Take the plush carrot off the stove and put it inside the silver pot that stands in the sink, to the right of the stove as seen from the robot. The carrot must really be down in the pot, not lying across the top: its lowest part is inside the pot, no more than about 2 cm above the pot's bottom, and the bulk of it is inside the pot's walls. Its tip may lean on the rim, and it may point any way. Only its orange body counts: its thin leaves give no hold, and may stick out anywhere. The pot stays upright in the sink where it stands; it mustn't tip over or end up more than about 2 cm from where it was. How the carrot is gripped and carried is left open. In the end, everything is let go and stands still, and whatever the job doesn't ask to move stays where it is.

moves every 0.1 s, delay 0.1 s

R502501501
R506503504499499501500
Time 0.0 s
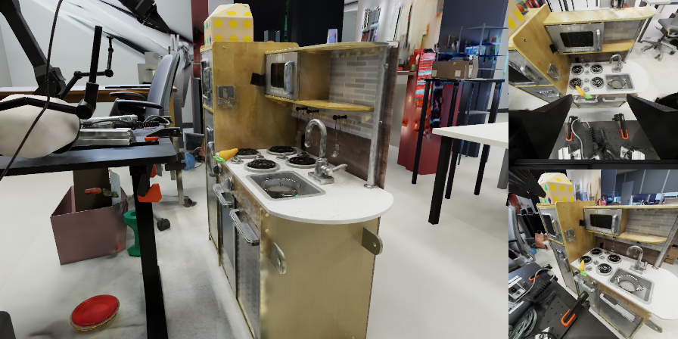C516 R434470537572565523529502404086

R513506507497498502500
R520509511495497502500
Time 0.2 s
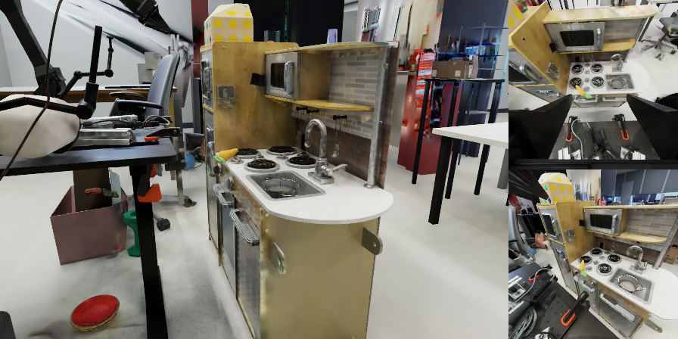C516 R436471538571567523531501405086

R525513515494496503500
R530518519493496503500
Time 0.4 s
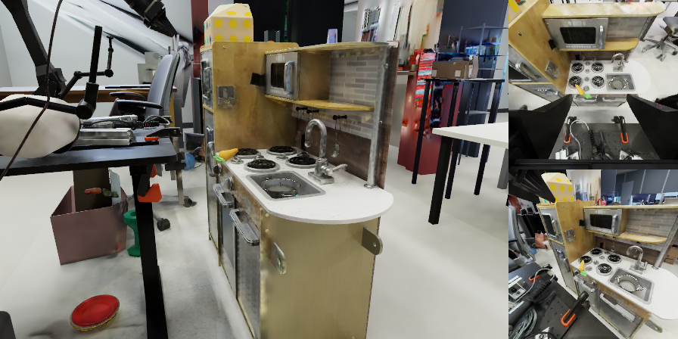C516 R439473540569569523533499405086

R534523522492495504500
R536530525491494504500
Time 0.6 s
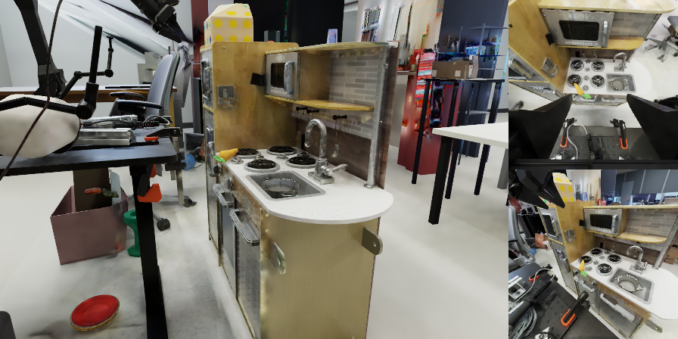C516 R446477544566572521536495407086

R538537528490493505500
R538544531490493505500
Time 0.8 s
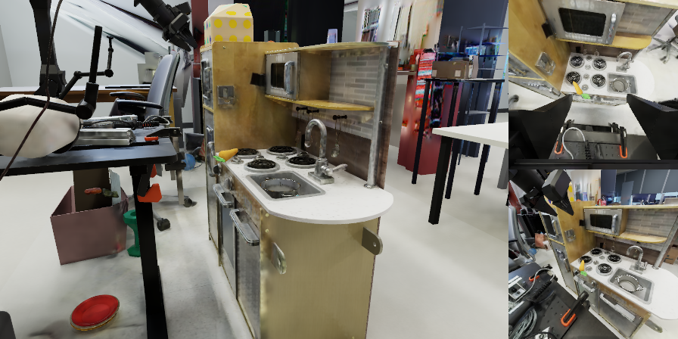C516 R455486551562576519542489410086

R536551533489492505500
R533557534488491505500
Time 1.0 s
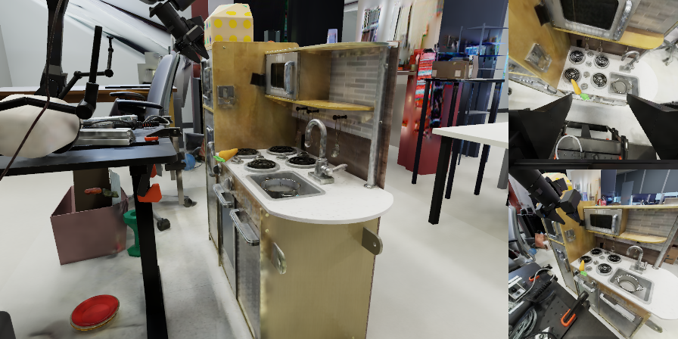C516 R462497557558580517547484413086

R530562535488491505500
R525566534489491505500
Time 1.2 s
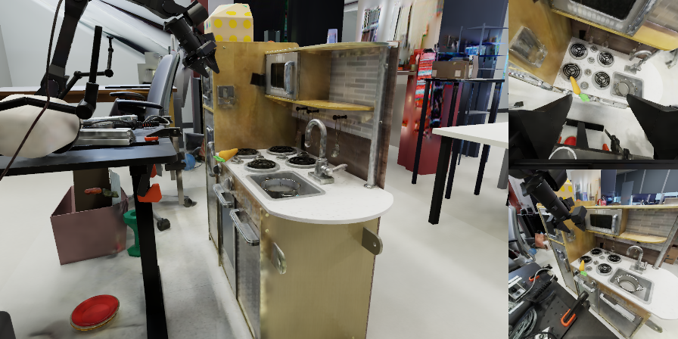C516 R468510564553583513554479418086

R520569532489491505500
R515571530489491504500
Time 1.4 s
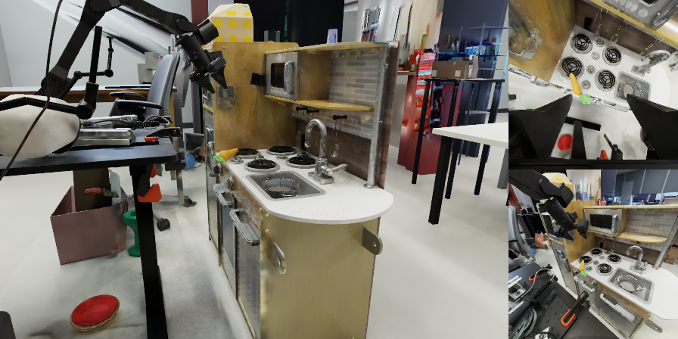C516 R471524570549586511560475424086

R510570527489491504500
R505568524490491504500
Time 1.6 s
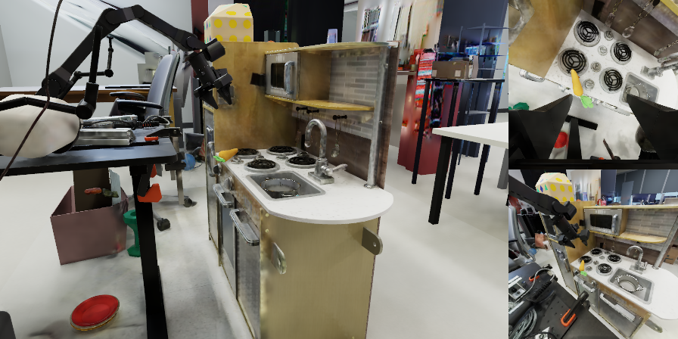C516 R473539575546589507566472430086

R501564519491492504500
R498557516492493503500
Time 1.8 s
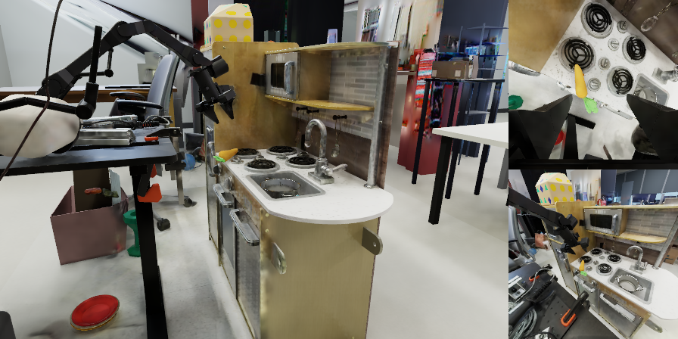C516 R473549578543590505570470435086

R496549512493494502500
R496540510494495502500
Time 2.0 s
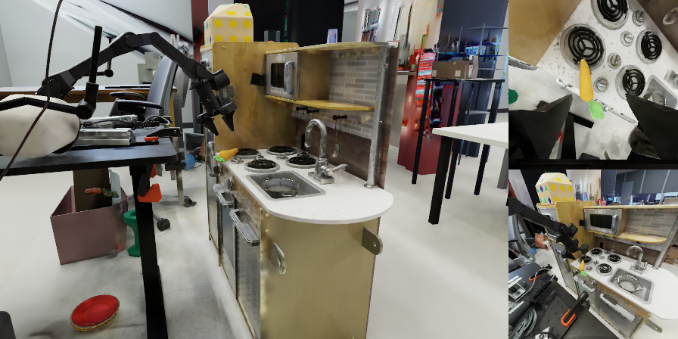C516 R472563581541591501574468441086

R497529506496497501500
R499516504
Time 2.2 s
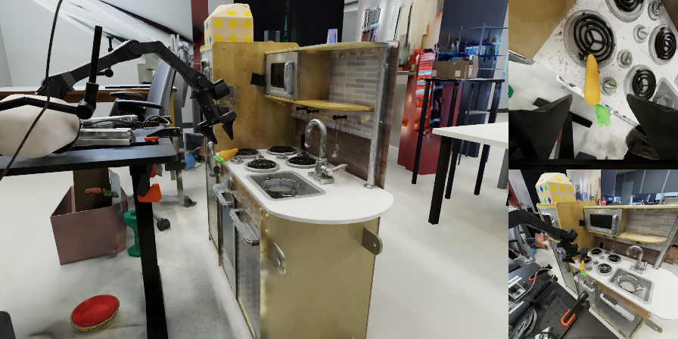C516 R471569582539592499576467444086

R499506501
hold
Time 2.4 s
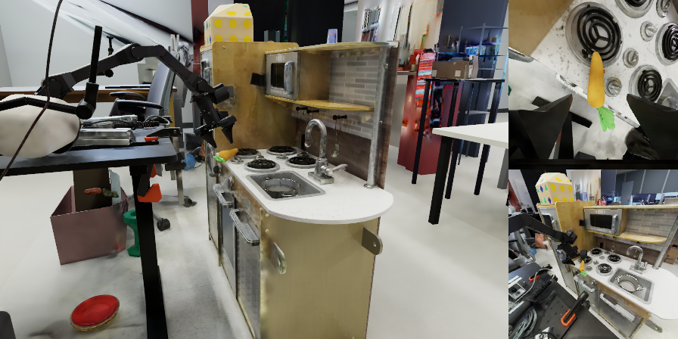C516 R471571583539592499576467444086

hold
hold
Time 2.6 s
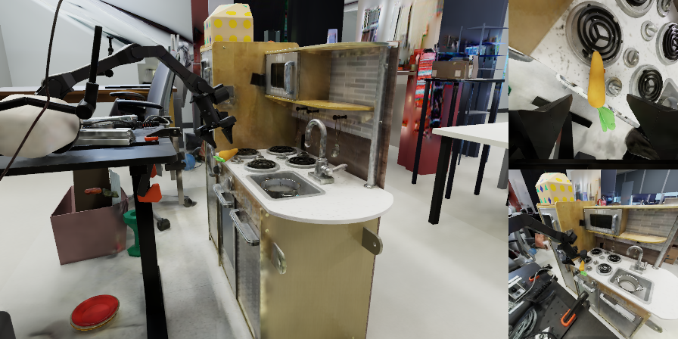C516 R471571583539592499576467444086

hold
R502503501499499500495
R503508501498500499495
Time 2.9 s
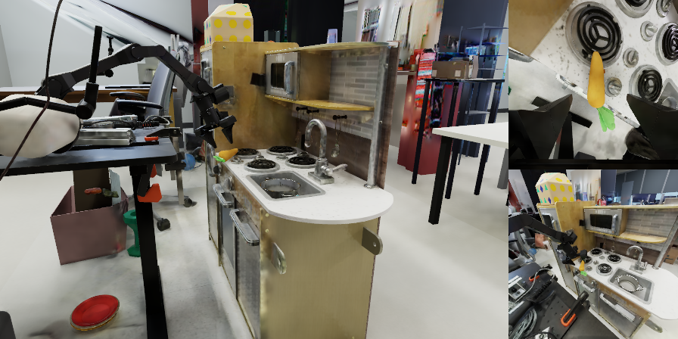C516 R471571583540592499576467444085

R502508500
R502507500499500499494
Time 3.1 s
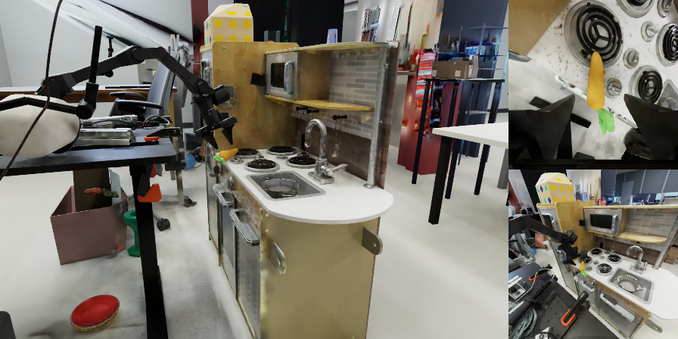C516 R471573583540592497576465446080

R502507501499500499492
R503508500
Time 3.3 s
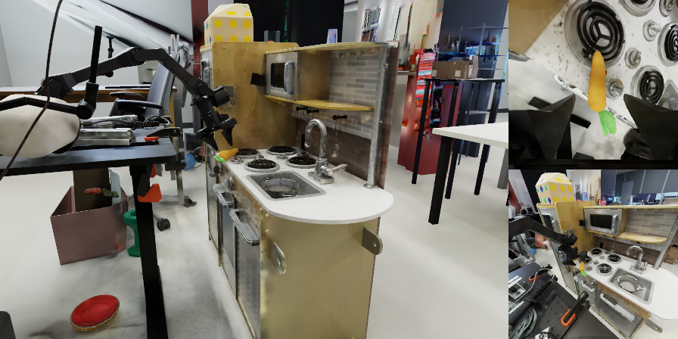C516 R472574583541591497576465445072

R503507501499501499496
R502506501499500500490
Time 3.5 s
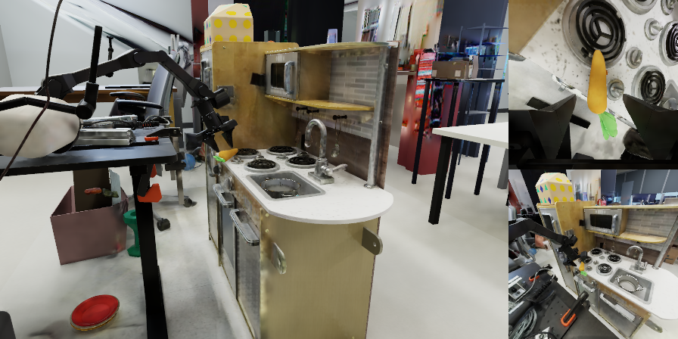C516 R472576583541591497576464446065

R502506500
R502505500
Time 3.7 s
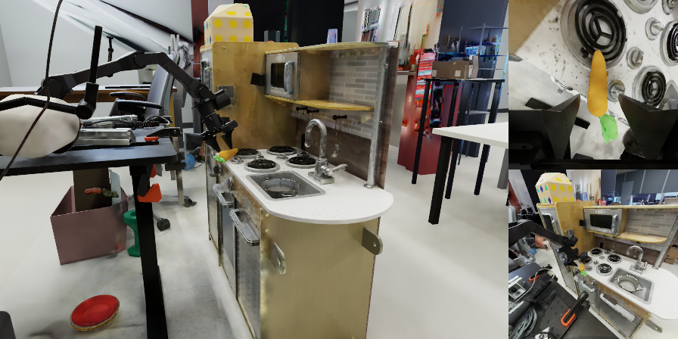C516 R473577583541591496575463446065

R502503500
R502503500500501499500
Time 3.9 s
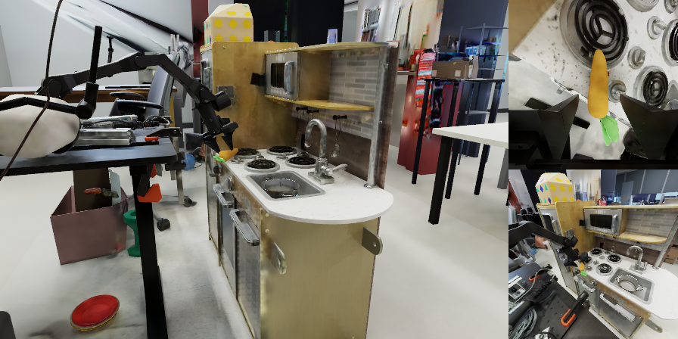C516 R473578583541591496575463446064

R502504501
R502505500
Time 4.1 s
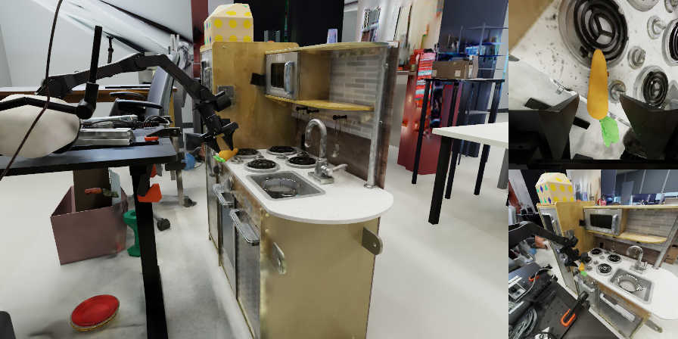C516 R473579583542591496575463445064

R502505500
R502504500
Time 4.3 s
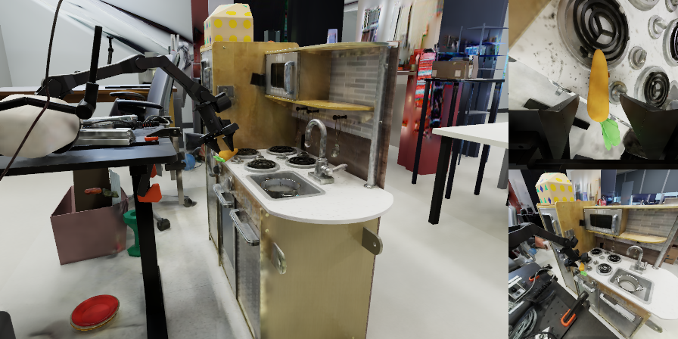C516 R474579583542591496575463445064

R501504500
R502503500
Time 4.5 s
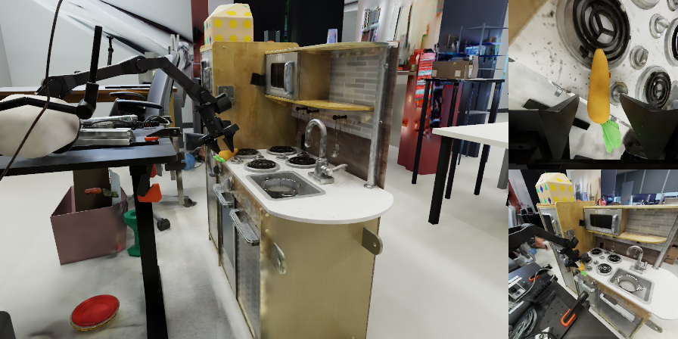C516 R474580583542591496575463445064

R502504499
R501504499
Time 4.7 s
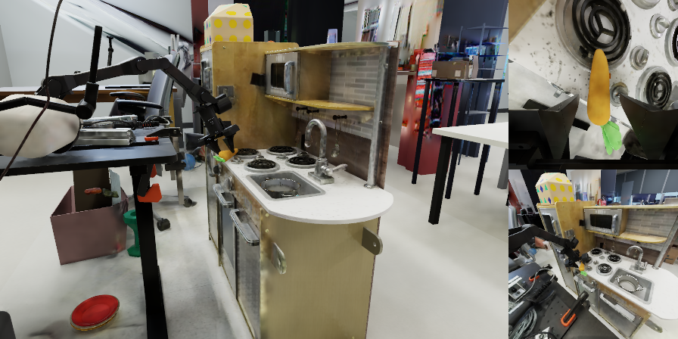C516 R474581583542591496575463445064

R501504500500500500478
R501503500500500500478
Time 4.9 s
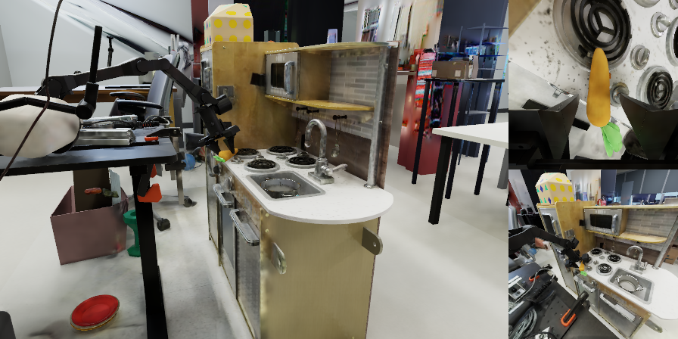C516 R474581583542591495575463445052

R501502500500500500460
R500500500500500500466
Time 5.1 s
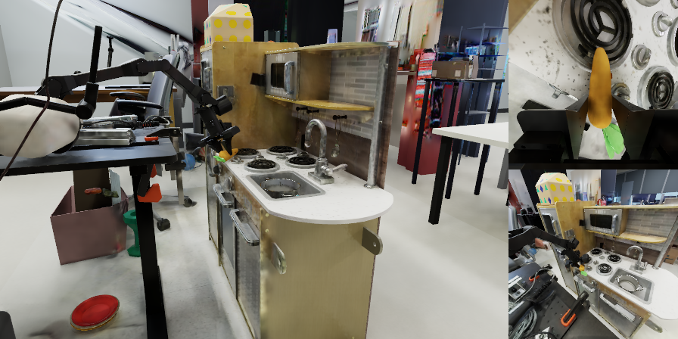C516 R475582583542591495575463445031

R499500501500500501471
R500501500500500501477
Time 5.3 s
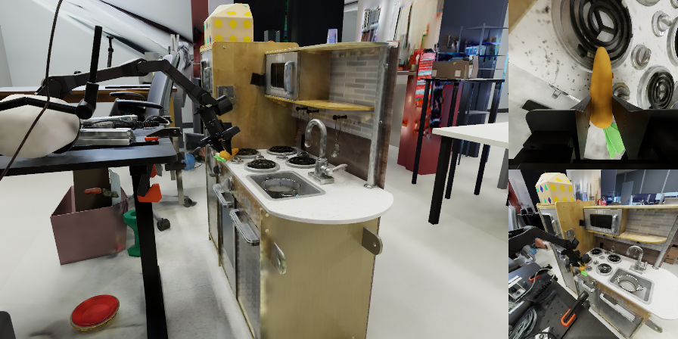C516 R475582583542591495575463445023

R501500500500500500478
R500500500500500500478
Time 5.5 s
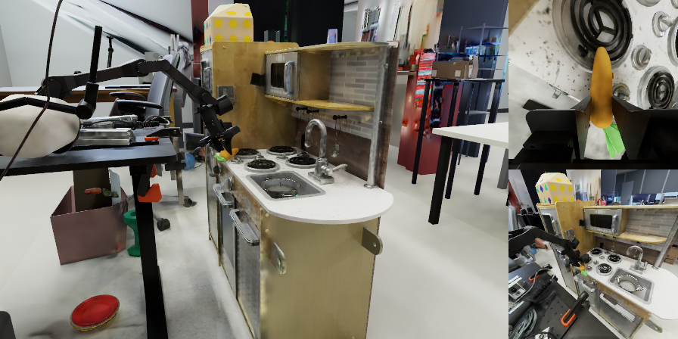C516 R475582583542591496575463445023

hold
hold
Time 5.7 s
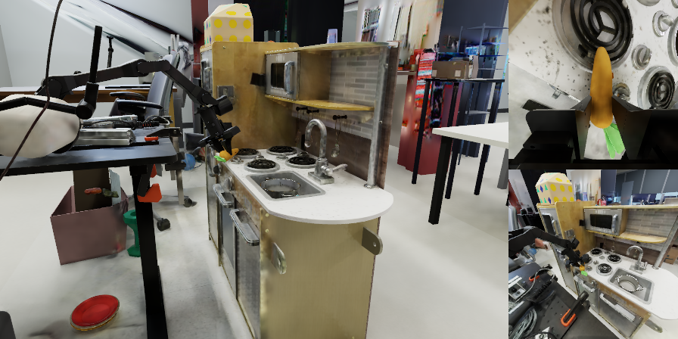C516 R475582583542591495575463445023

hold
hold
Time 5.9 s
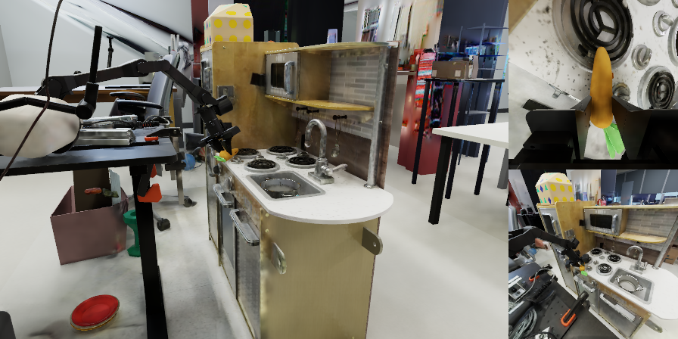C516 R475582583542591495575463445023

R500491499502501499490
R500483498504502498490
R504474493508505496490
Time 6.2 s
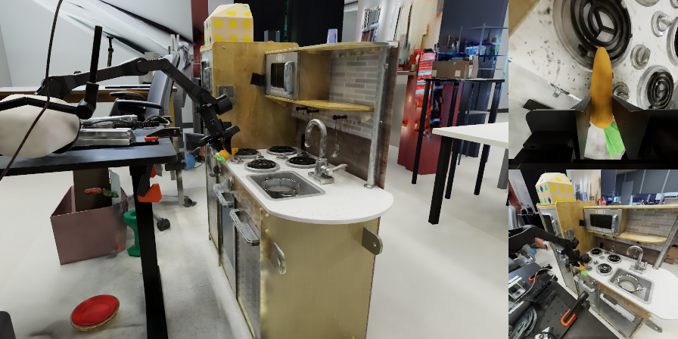C516 R475579583542590497574463444023

R507469491512507494490
R509470486513509493490
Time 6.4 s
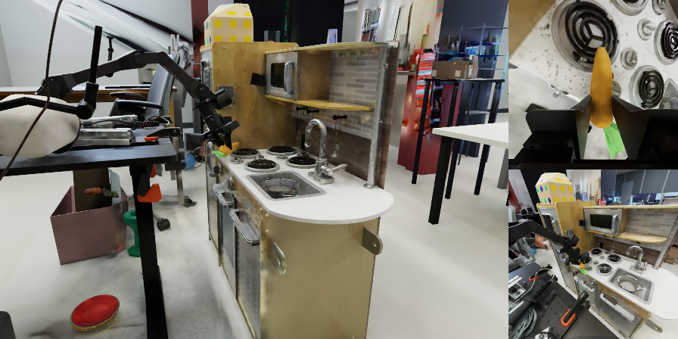C516 R476573581546589502570465437023

R510472484513509493490
R511474481513509494490
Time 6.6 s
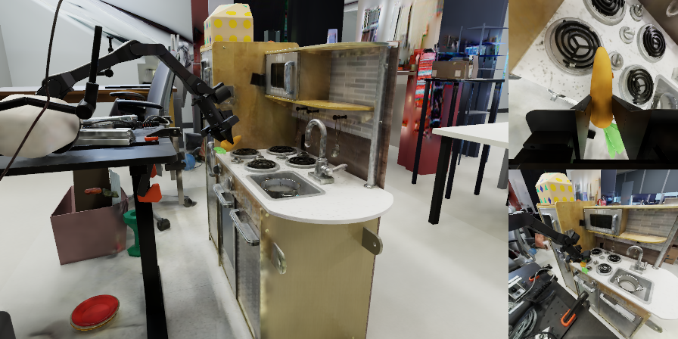C516 R478567578551586506563467430023

R512476480514509494490
R511480482512508494490
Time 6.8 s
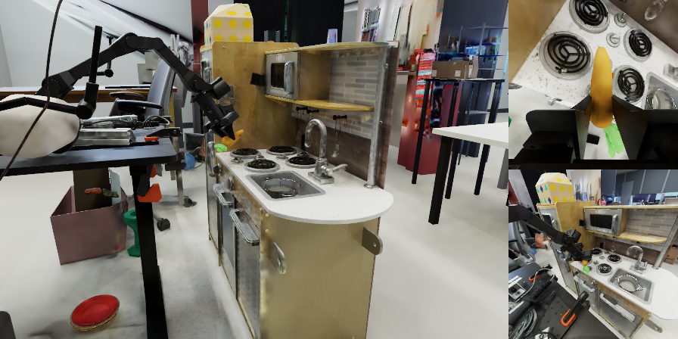C516 R480563575554584509559471425023

R510484483510507495490
R505491491505504497490
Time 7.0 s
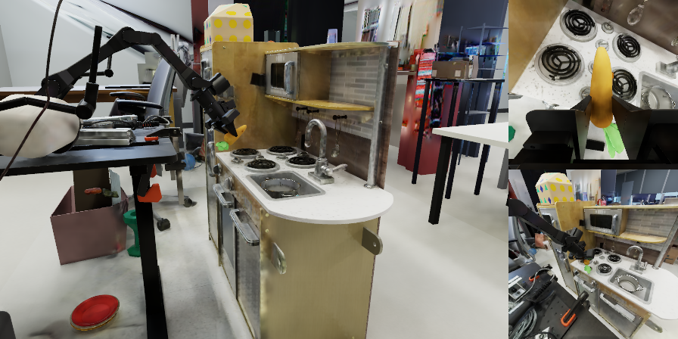C516 R482560572558580513553474419023

R502497498
hold
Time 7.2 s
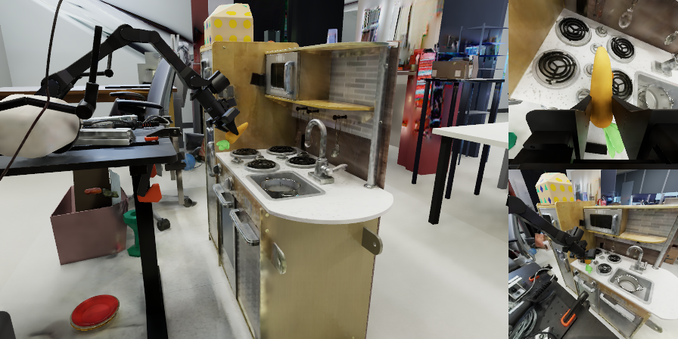C516 R483558570560579514551476417023

hold
hold
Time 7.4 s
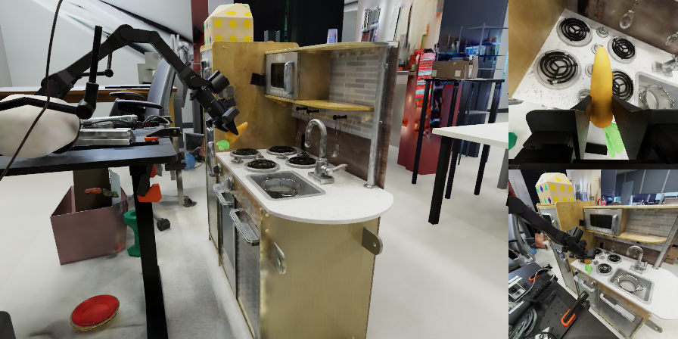C516 R483558571560579514551476417023

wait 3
R512503490503503499490
R542511463508512496490
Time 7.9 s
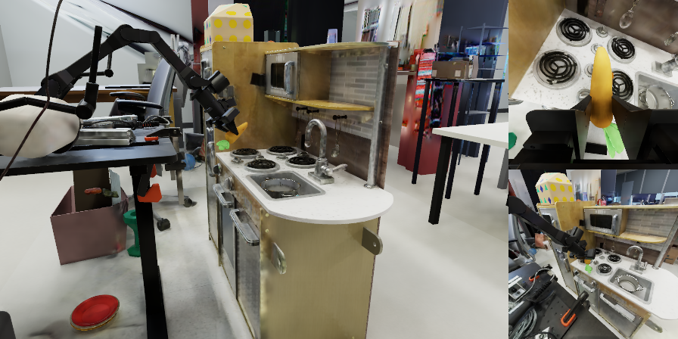C516 R484558570560579514550476417023

R573521426515521491490
R586529391519528487490
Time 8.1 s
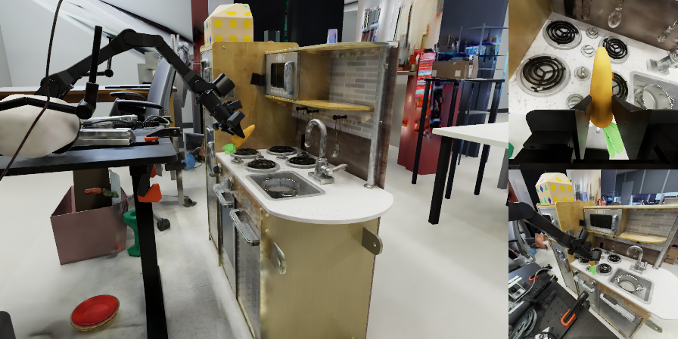C516 R498563557566574512537482409023

R576531373518528485490
R553528381515524486490
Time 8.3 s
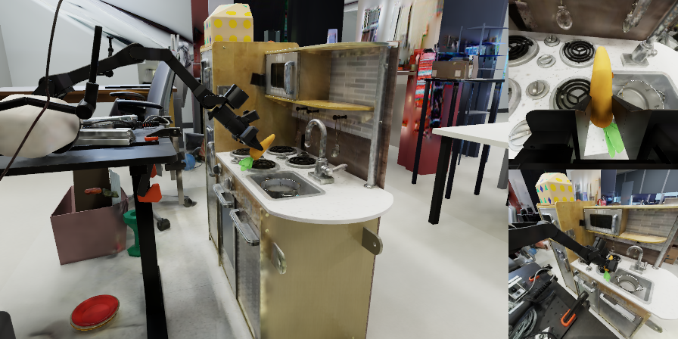C516 R510568538573568508520489403023

R528518419509515490490
R510507468504506496490
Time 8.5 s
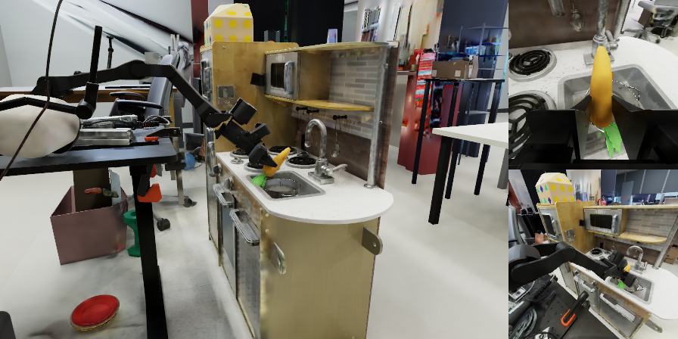C516 R520575511580559499501498400023

R502501497
R500499504
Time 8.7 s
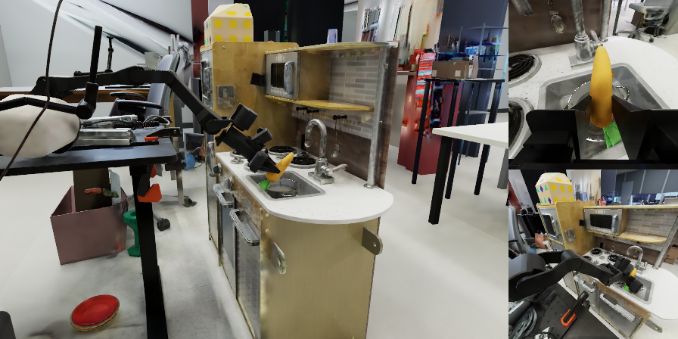C516 R521575511581559500501499400023

R500499501
hold
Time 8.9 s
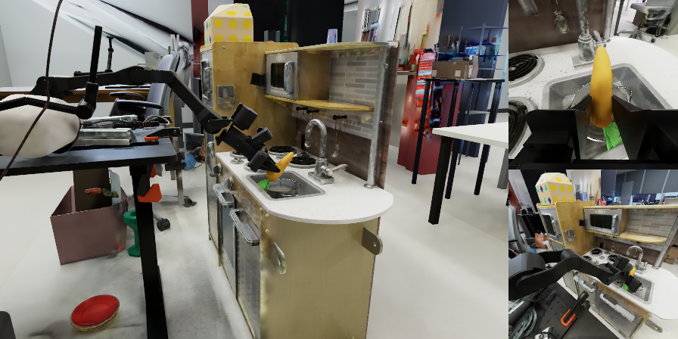C516 R520575511581559500500499400023

hold
hold
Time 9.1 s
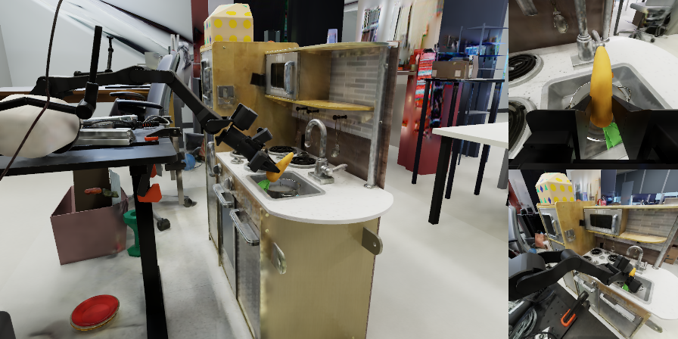C516 R520575511581559500500499400023

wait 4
R501505499500500499490
R501508500
R500509500501500499490
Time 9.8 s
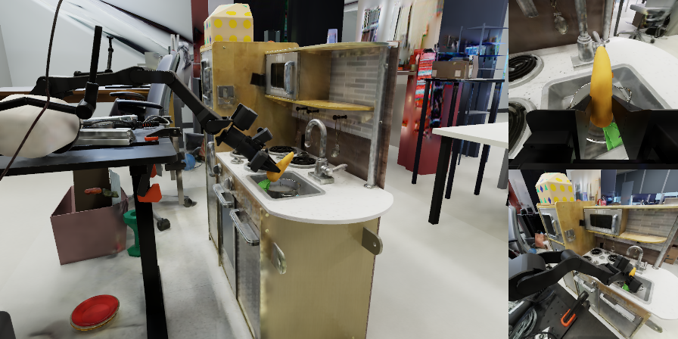C516 R521576511582558500501499400023

R499509500
R500508500500500498490
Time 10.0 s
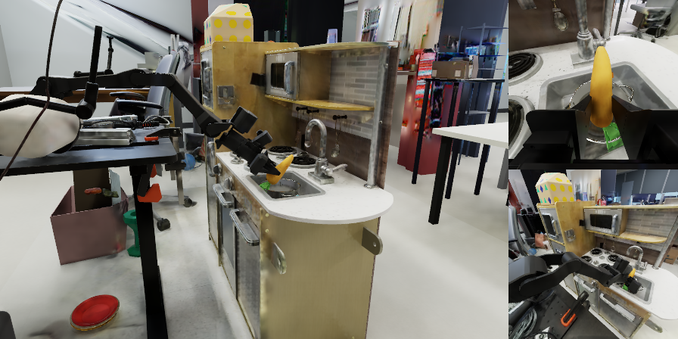C516 R521578511582558500501500400023

R499508500
R499506499
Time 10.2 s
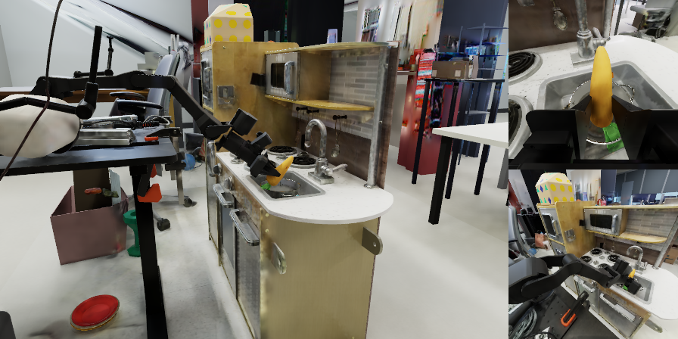C516 R521579511583556500501500400023

R499505499
R499506501
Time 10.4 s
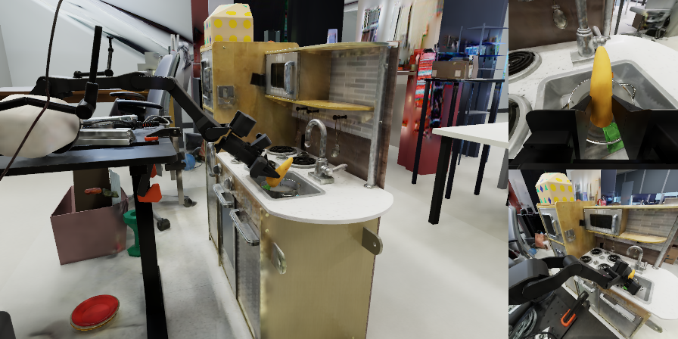C516 R521580511583556500501500400023

R498507500
R498507500
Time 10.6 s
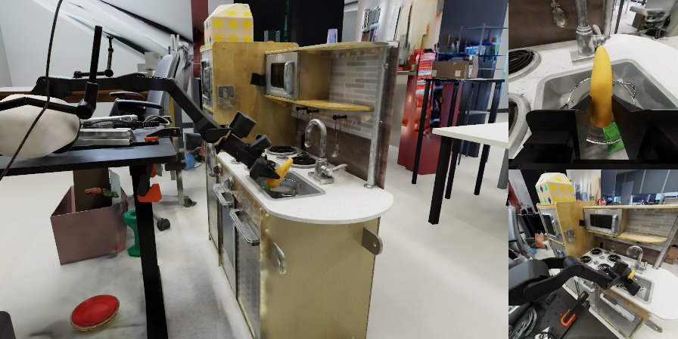C516 R520581511583556500501500400023

R499506499
R499505500
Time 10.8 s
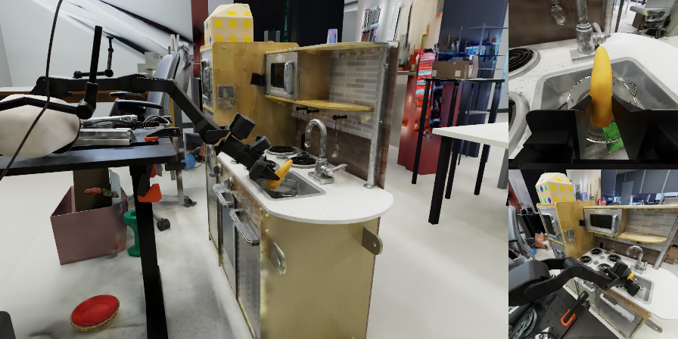C516 R520582511583556500501500400023

R498504500
R497506500
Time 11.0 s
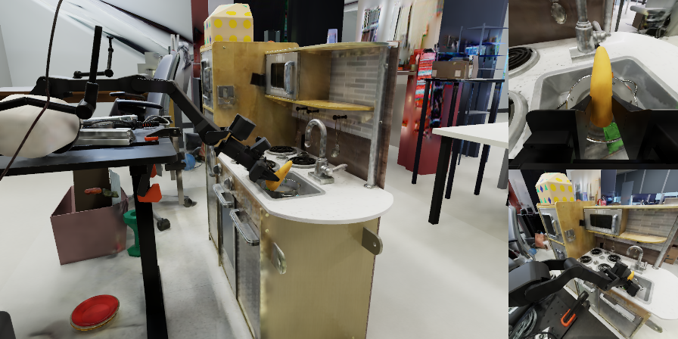C516 R520582511583556500501500400023

R497507500
R498506500
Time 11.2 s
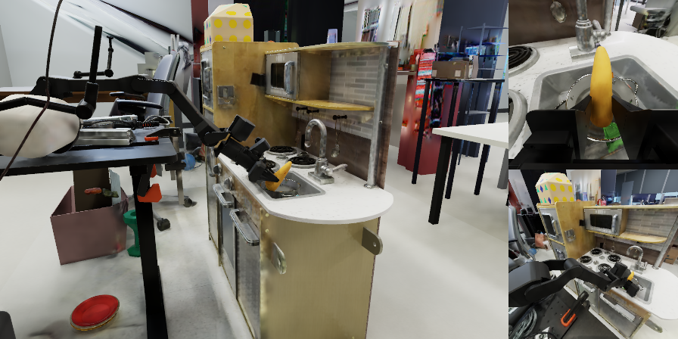C516 R520583511583556500501500400023

R498505500
R498505500
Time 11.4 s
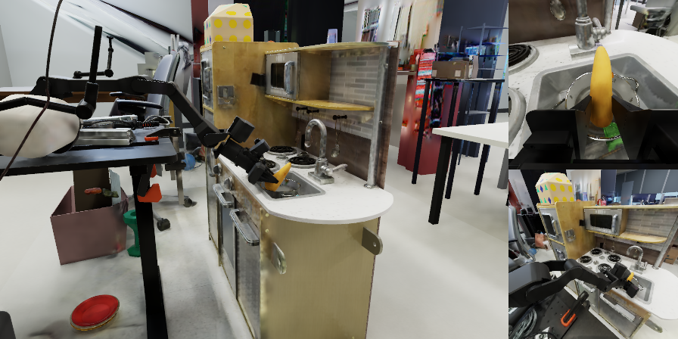C516 R519584511583556500501500400023

R498505500
R498505500
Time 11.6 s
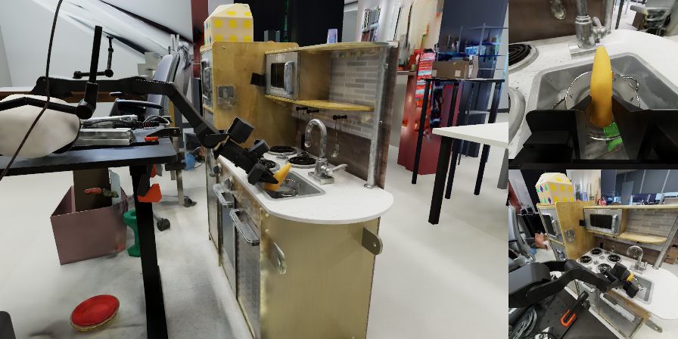C516 R519585511583556500501500400023

R498504500
R498504500
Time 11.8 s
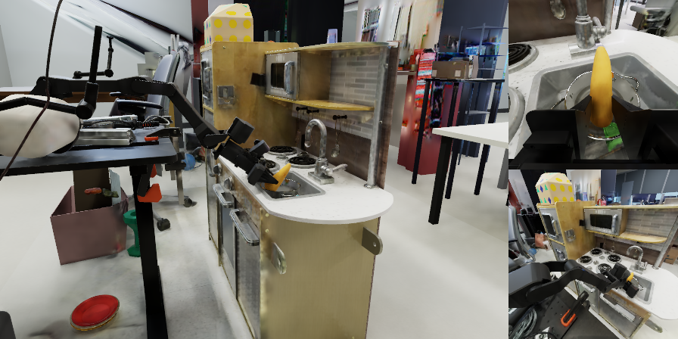C516 R519584511583556500501500400023

R498503500
R498504500
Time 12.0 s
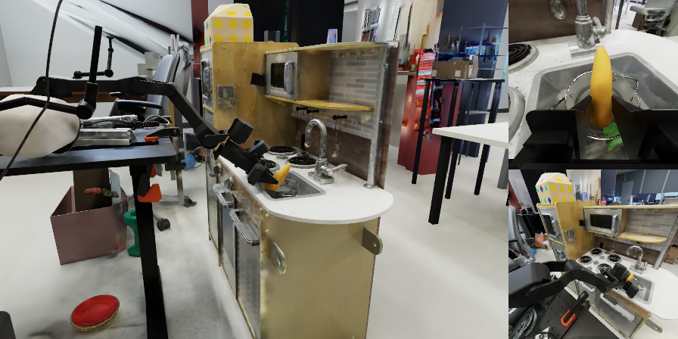C516 R519584511583556500501500400023

R498503500
hold
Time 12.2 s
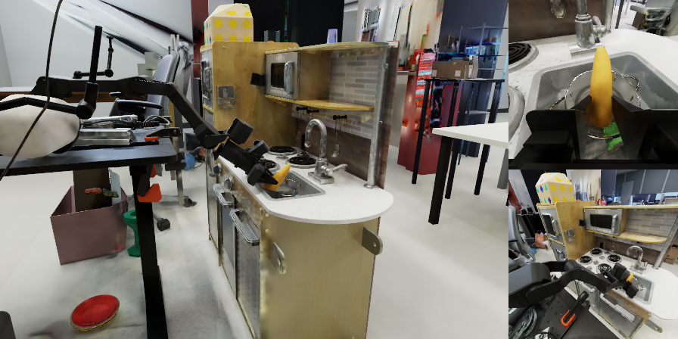C516 R519585511583556500501500400023

R499502500
hold
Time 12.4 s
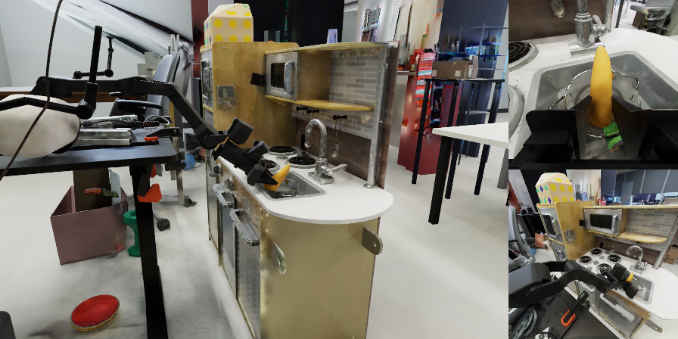C516 R519585511583556500501500400023

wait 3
R500500500500500500524
R500501500500500500524
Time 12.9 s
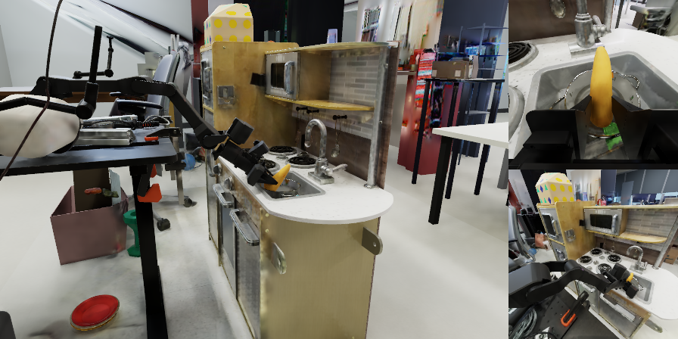C516 R519585511583556500501500400024

R500500500500500500522
hold
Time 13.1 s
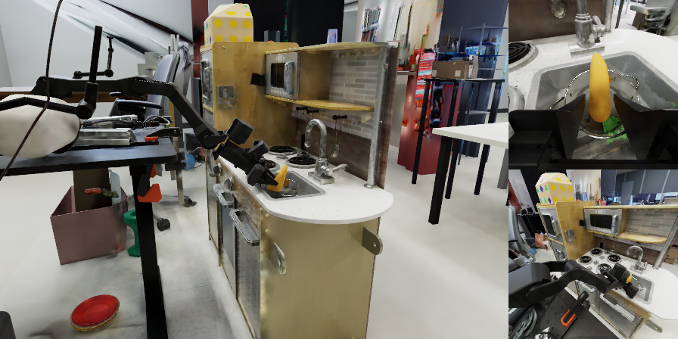C516 R519585511583556500501500400048

hold
hold
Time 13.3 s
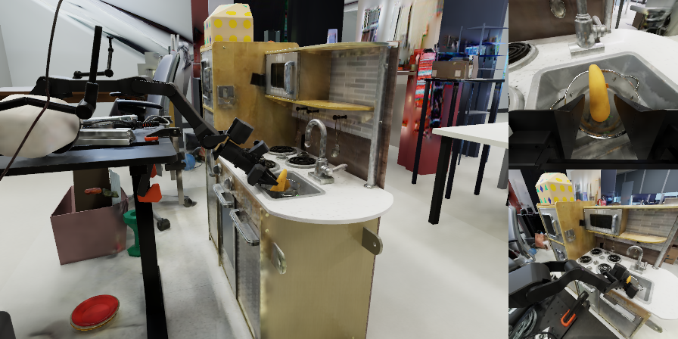C516 R519585511583556500501500400046

hold
hold
R496493500500500500514
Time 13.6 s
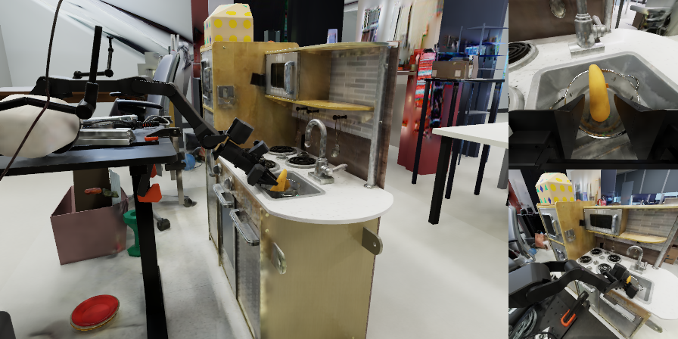C516 R519585511583556500501500400046

R492485500500500500514
R486471500500500499523
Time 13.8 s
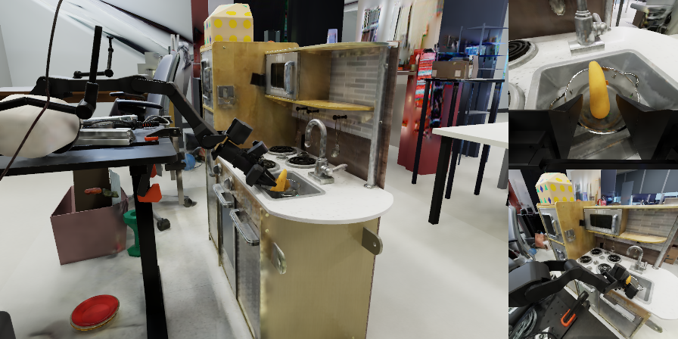C516 R517585511582557500501500400058

R484457500500500499513
R482452500500500499519
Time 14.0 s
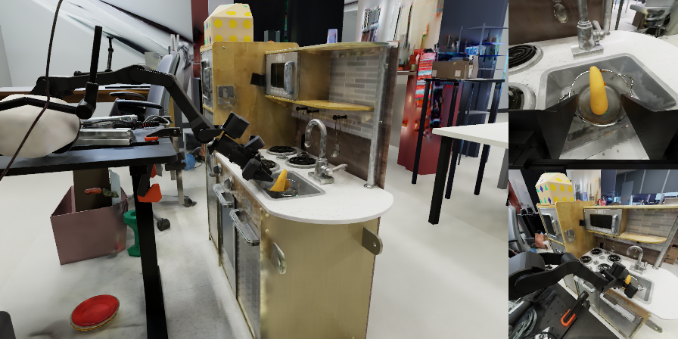C516 R514579511582557500501500400073

R482453500501500499508
R486461500500500499506
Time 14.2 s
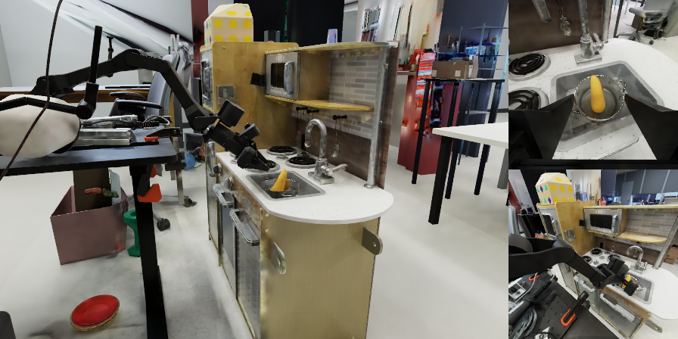C516 R510567511583556500501500400087

R489469499
R495482500
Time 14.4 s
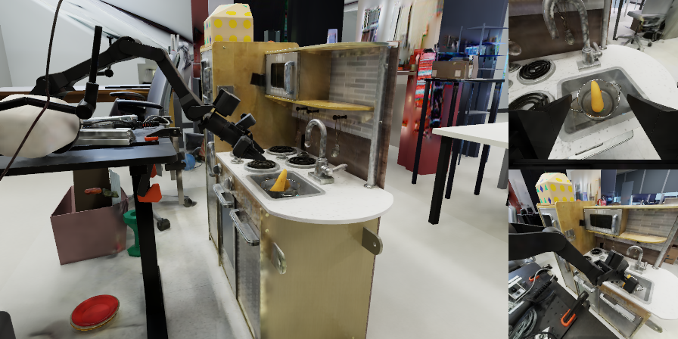C516 R508561511583556500501500400086

R499492500
R500497500
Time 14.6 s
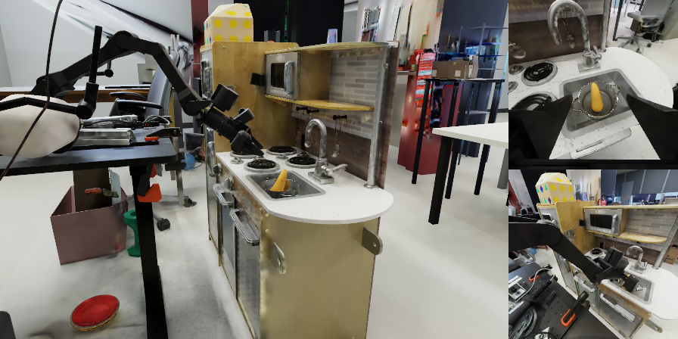C516 R507560511583556500501500400086

R500498500
R501497500
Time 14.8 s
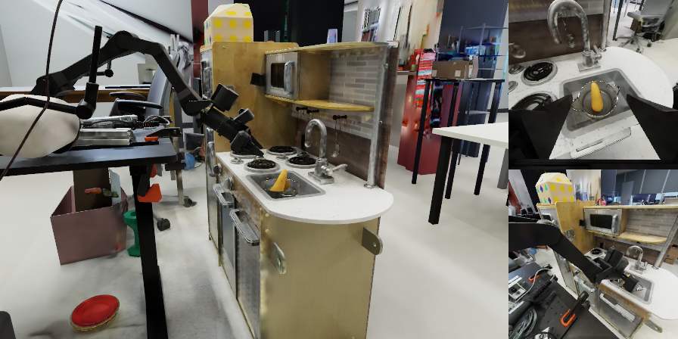C516 R507560511583556500501500400086

R501498501
R501498500
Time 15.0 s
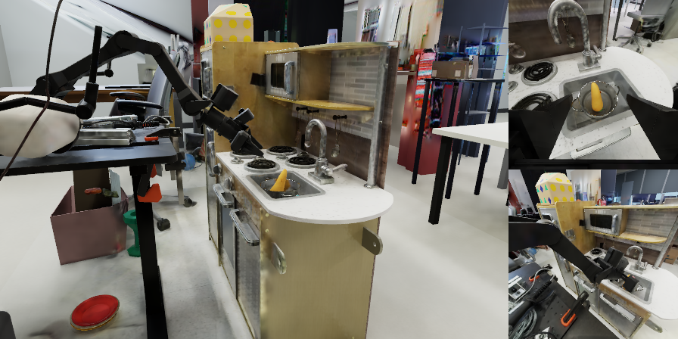C516 R507560511583556500501500400086

hold
hold
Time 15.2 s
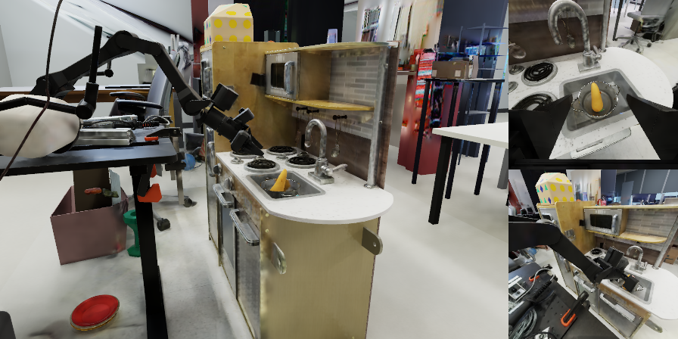C516 R507559511583556500501500400086

hold
hold
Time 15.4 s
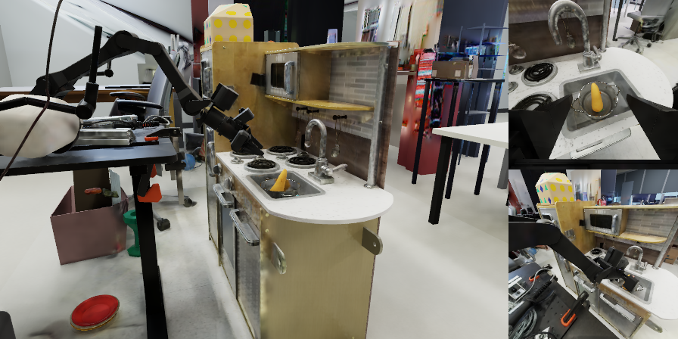C516 R507559511583556500501500400086

hold
hold
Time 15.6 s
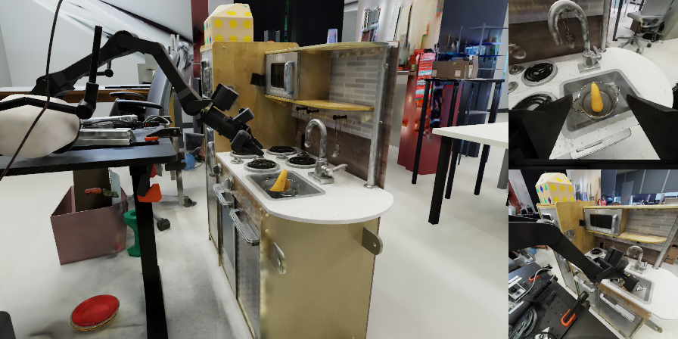C516 R508559511583556500501500400086

hold
hold
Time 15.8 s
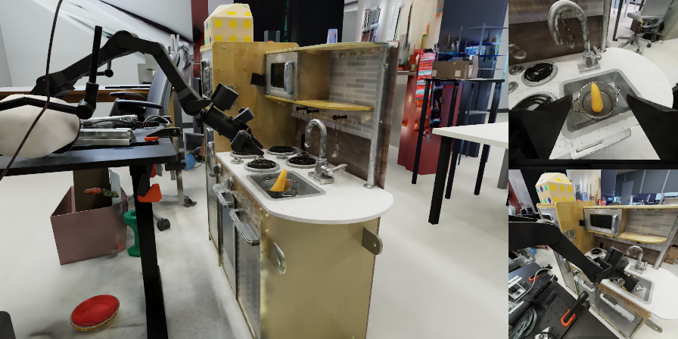C516 R508559511583556500501500400086

hold
hold
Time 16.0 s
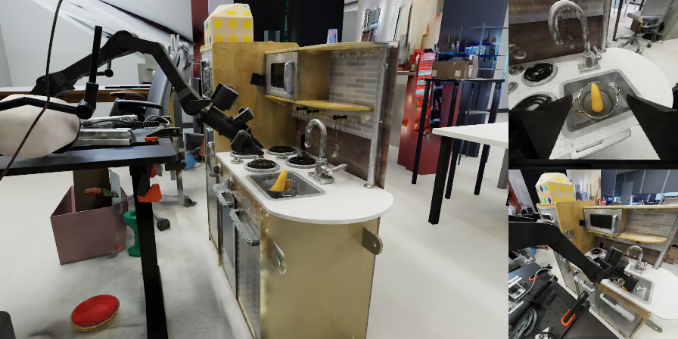C516 R508559511583556500501500400086

hold
hold
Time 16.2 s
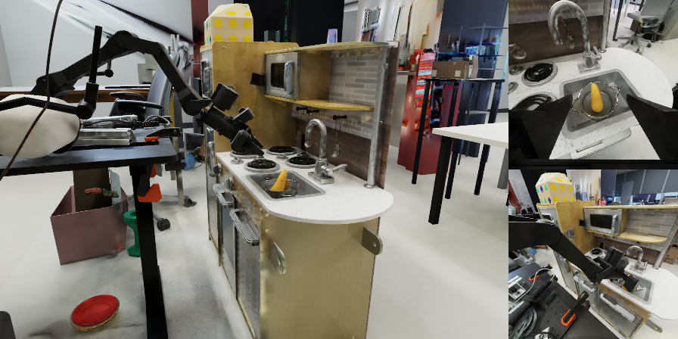C516 R508559511583556500501500400086

done
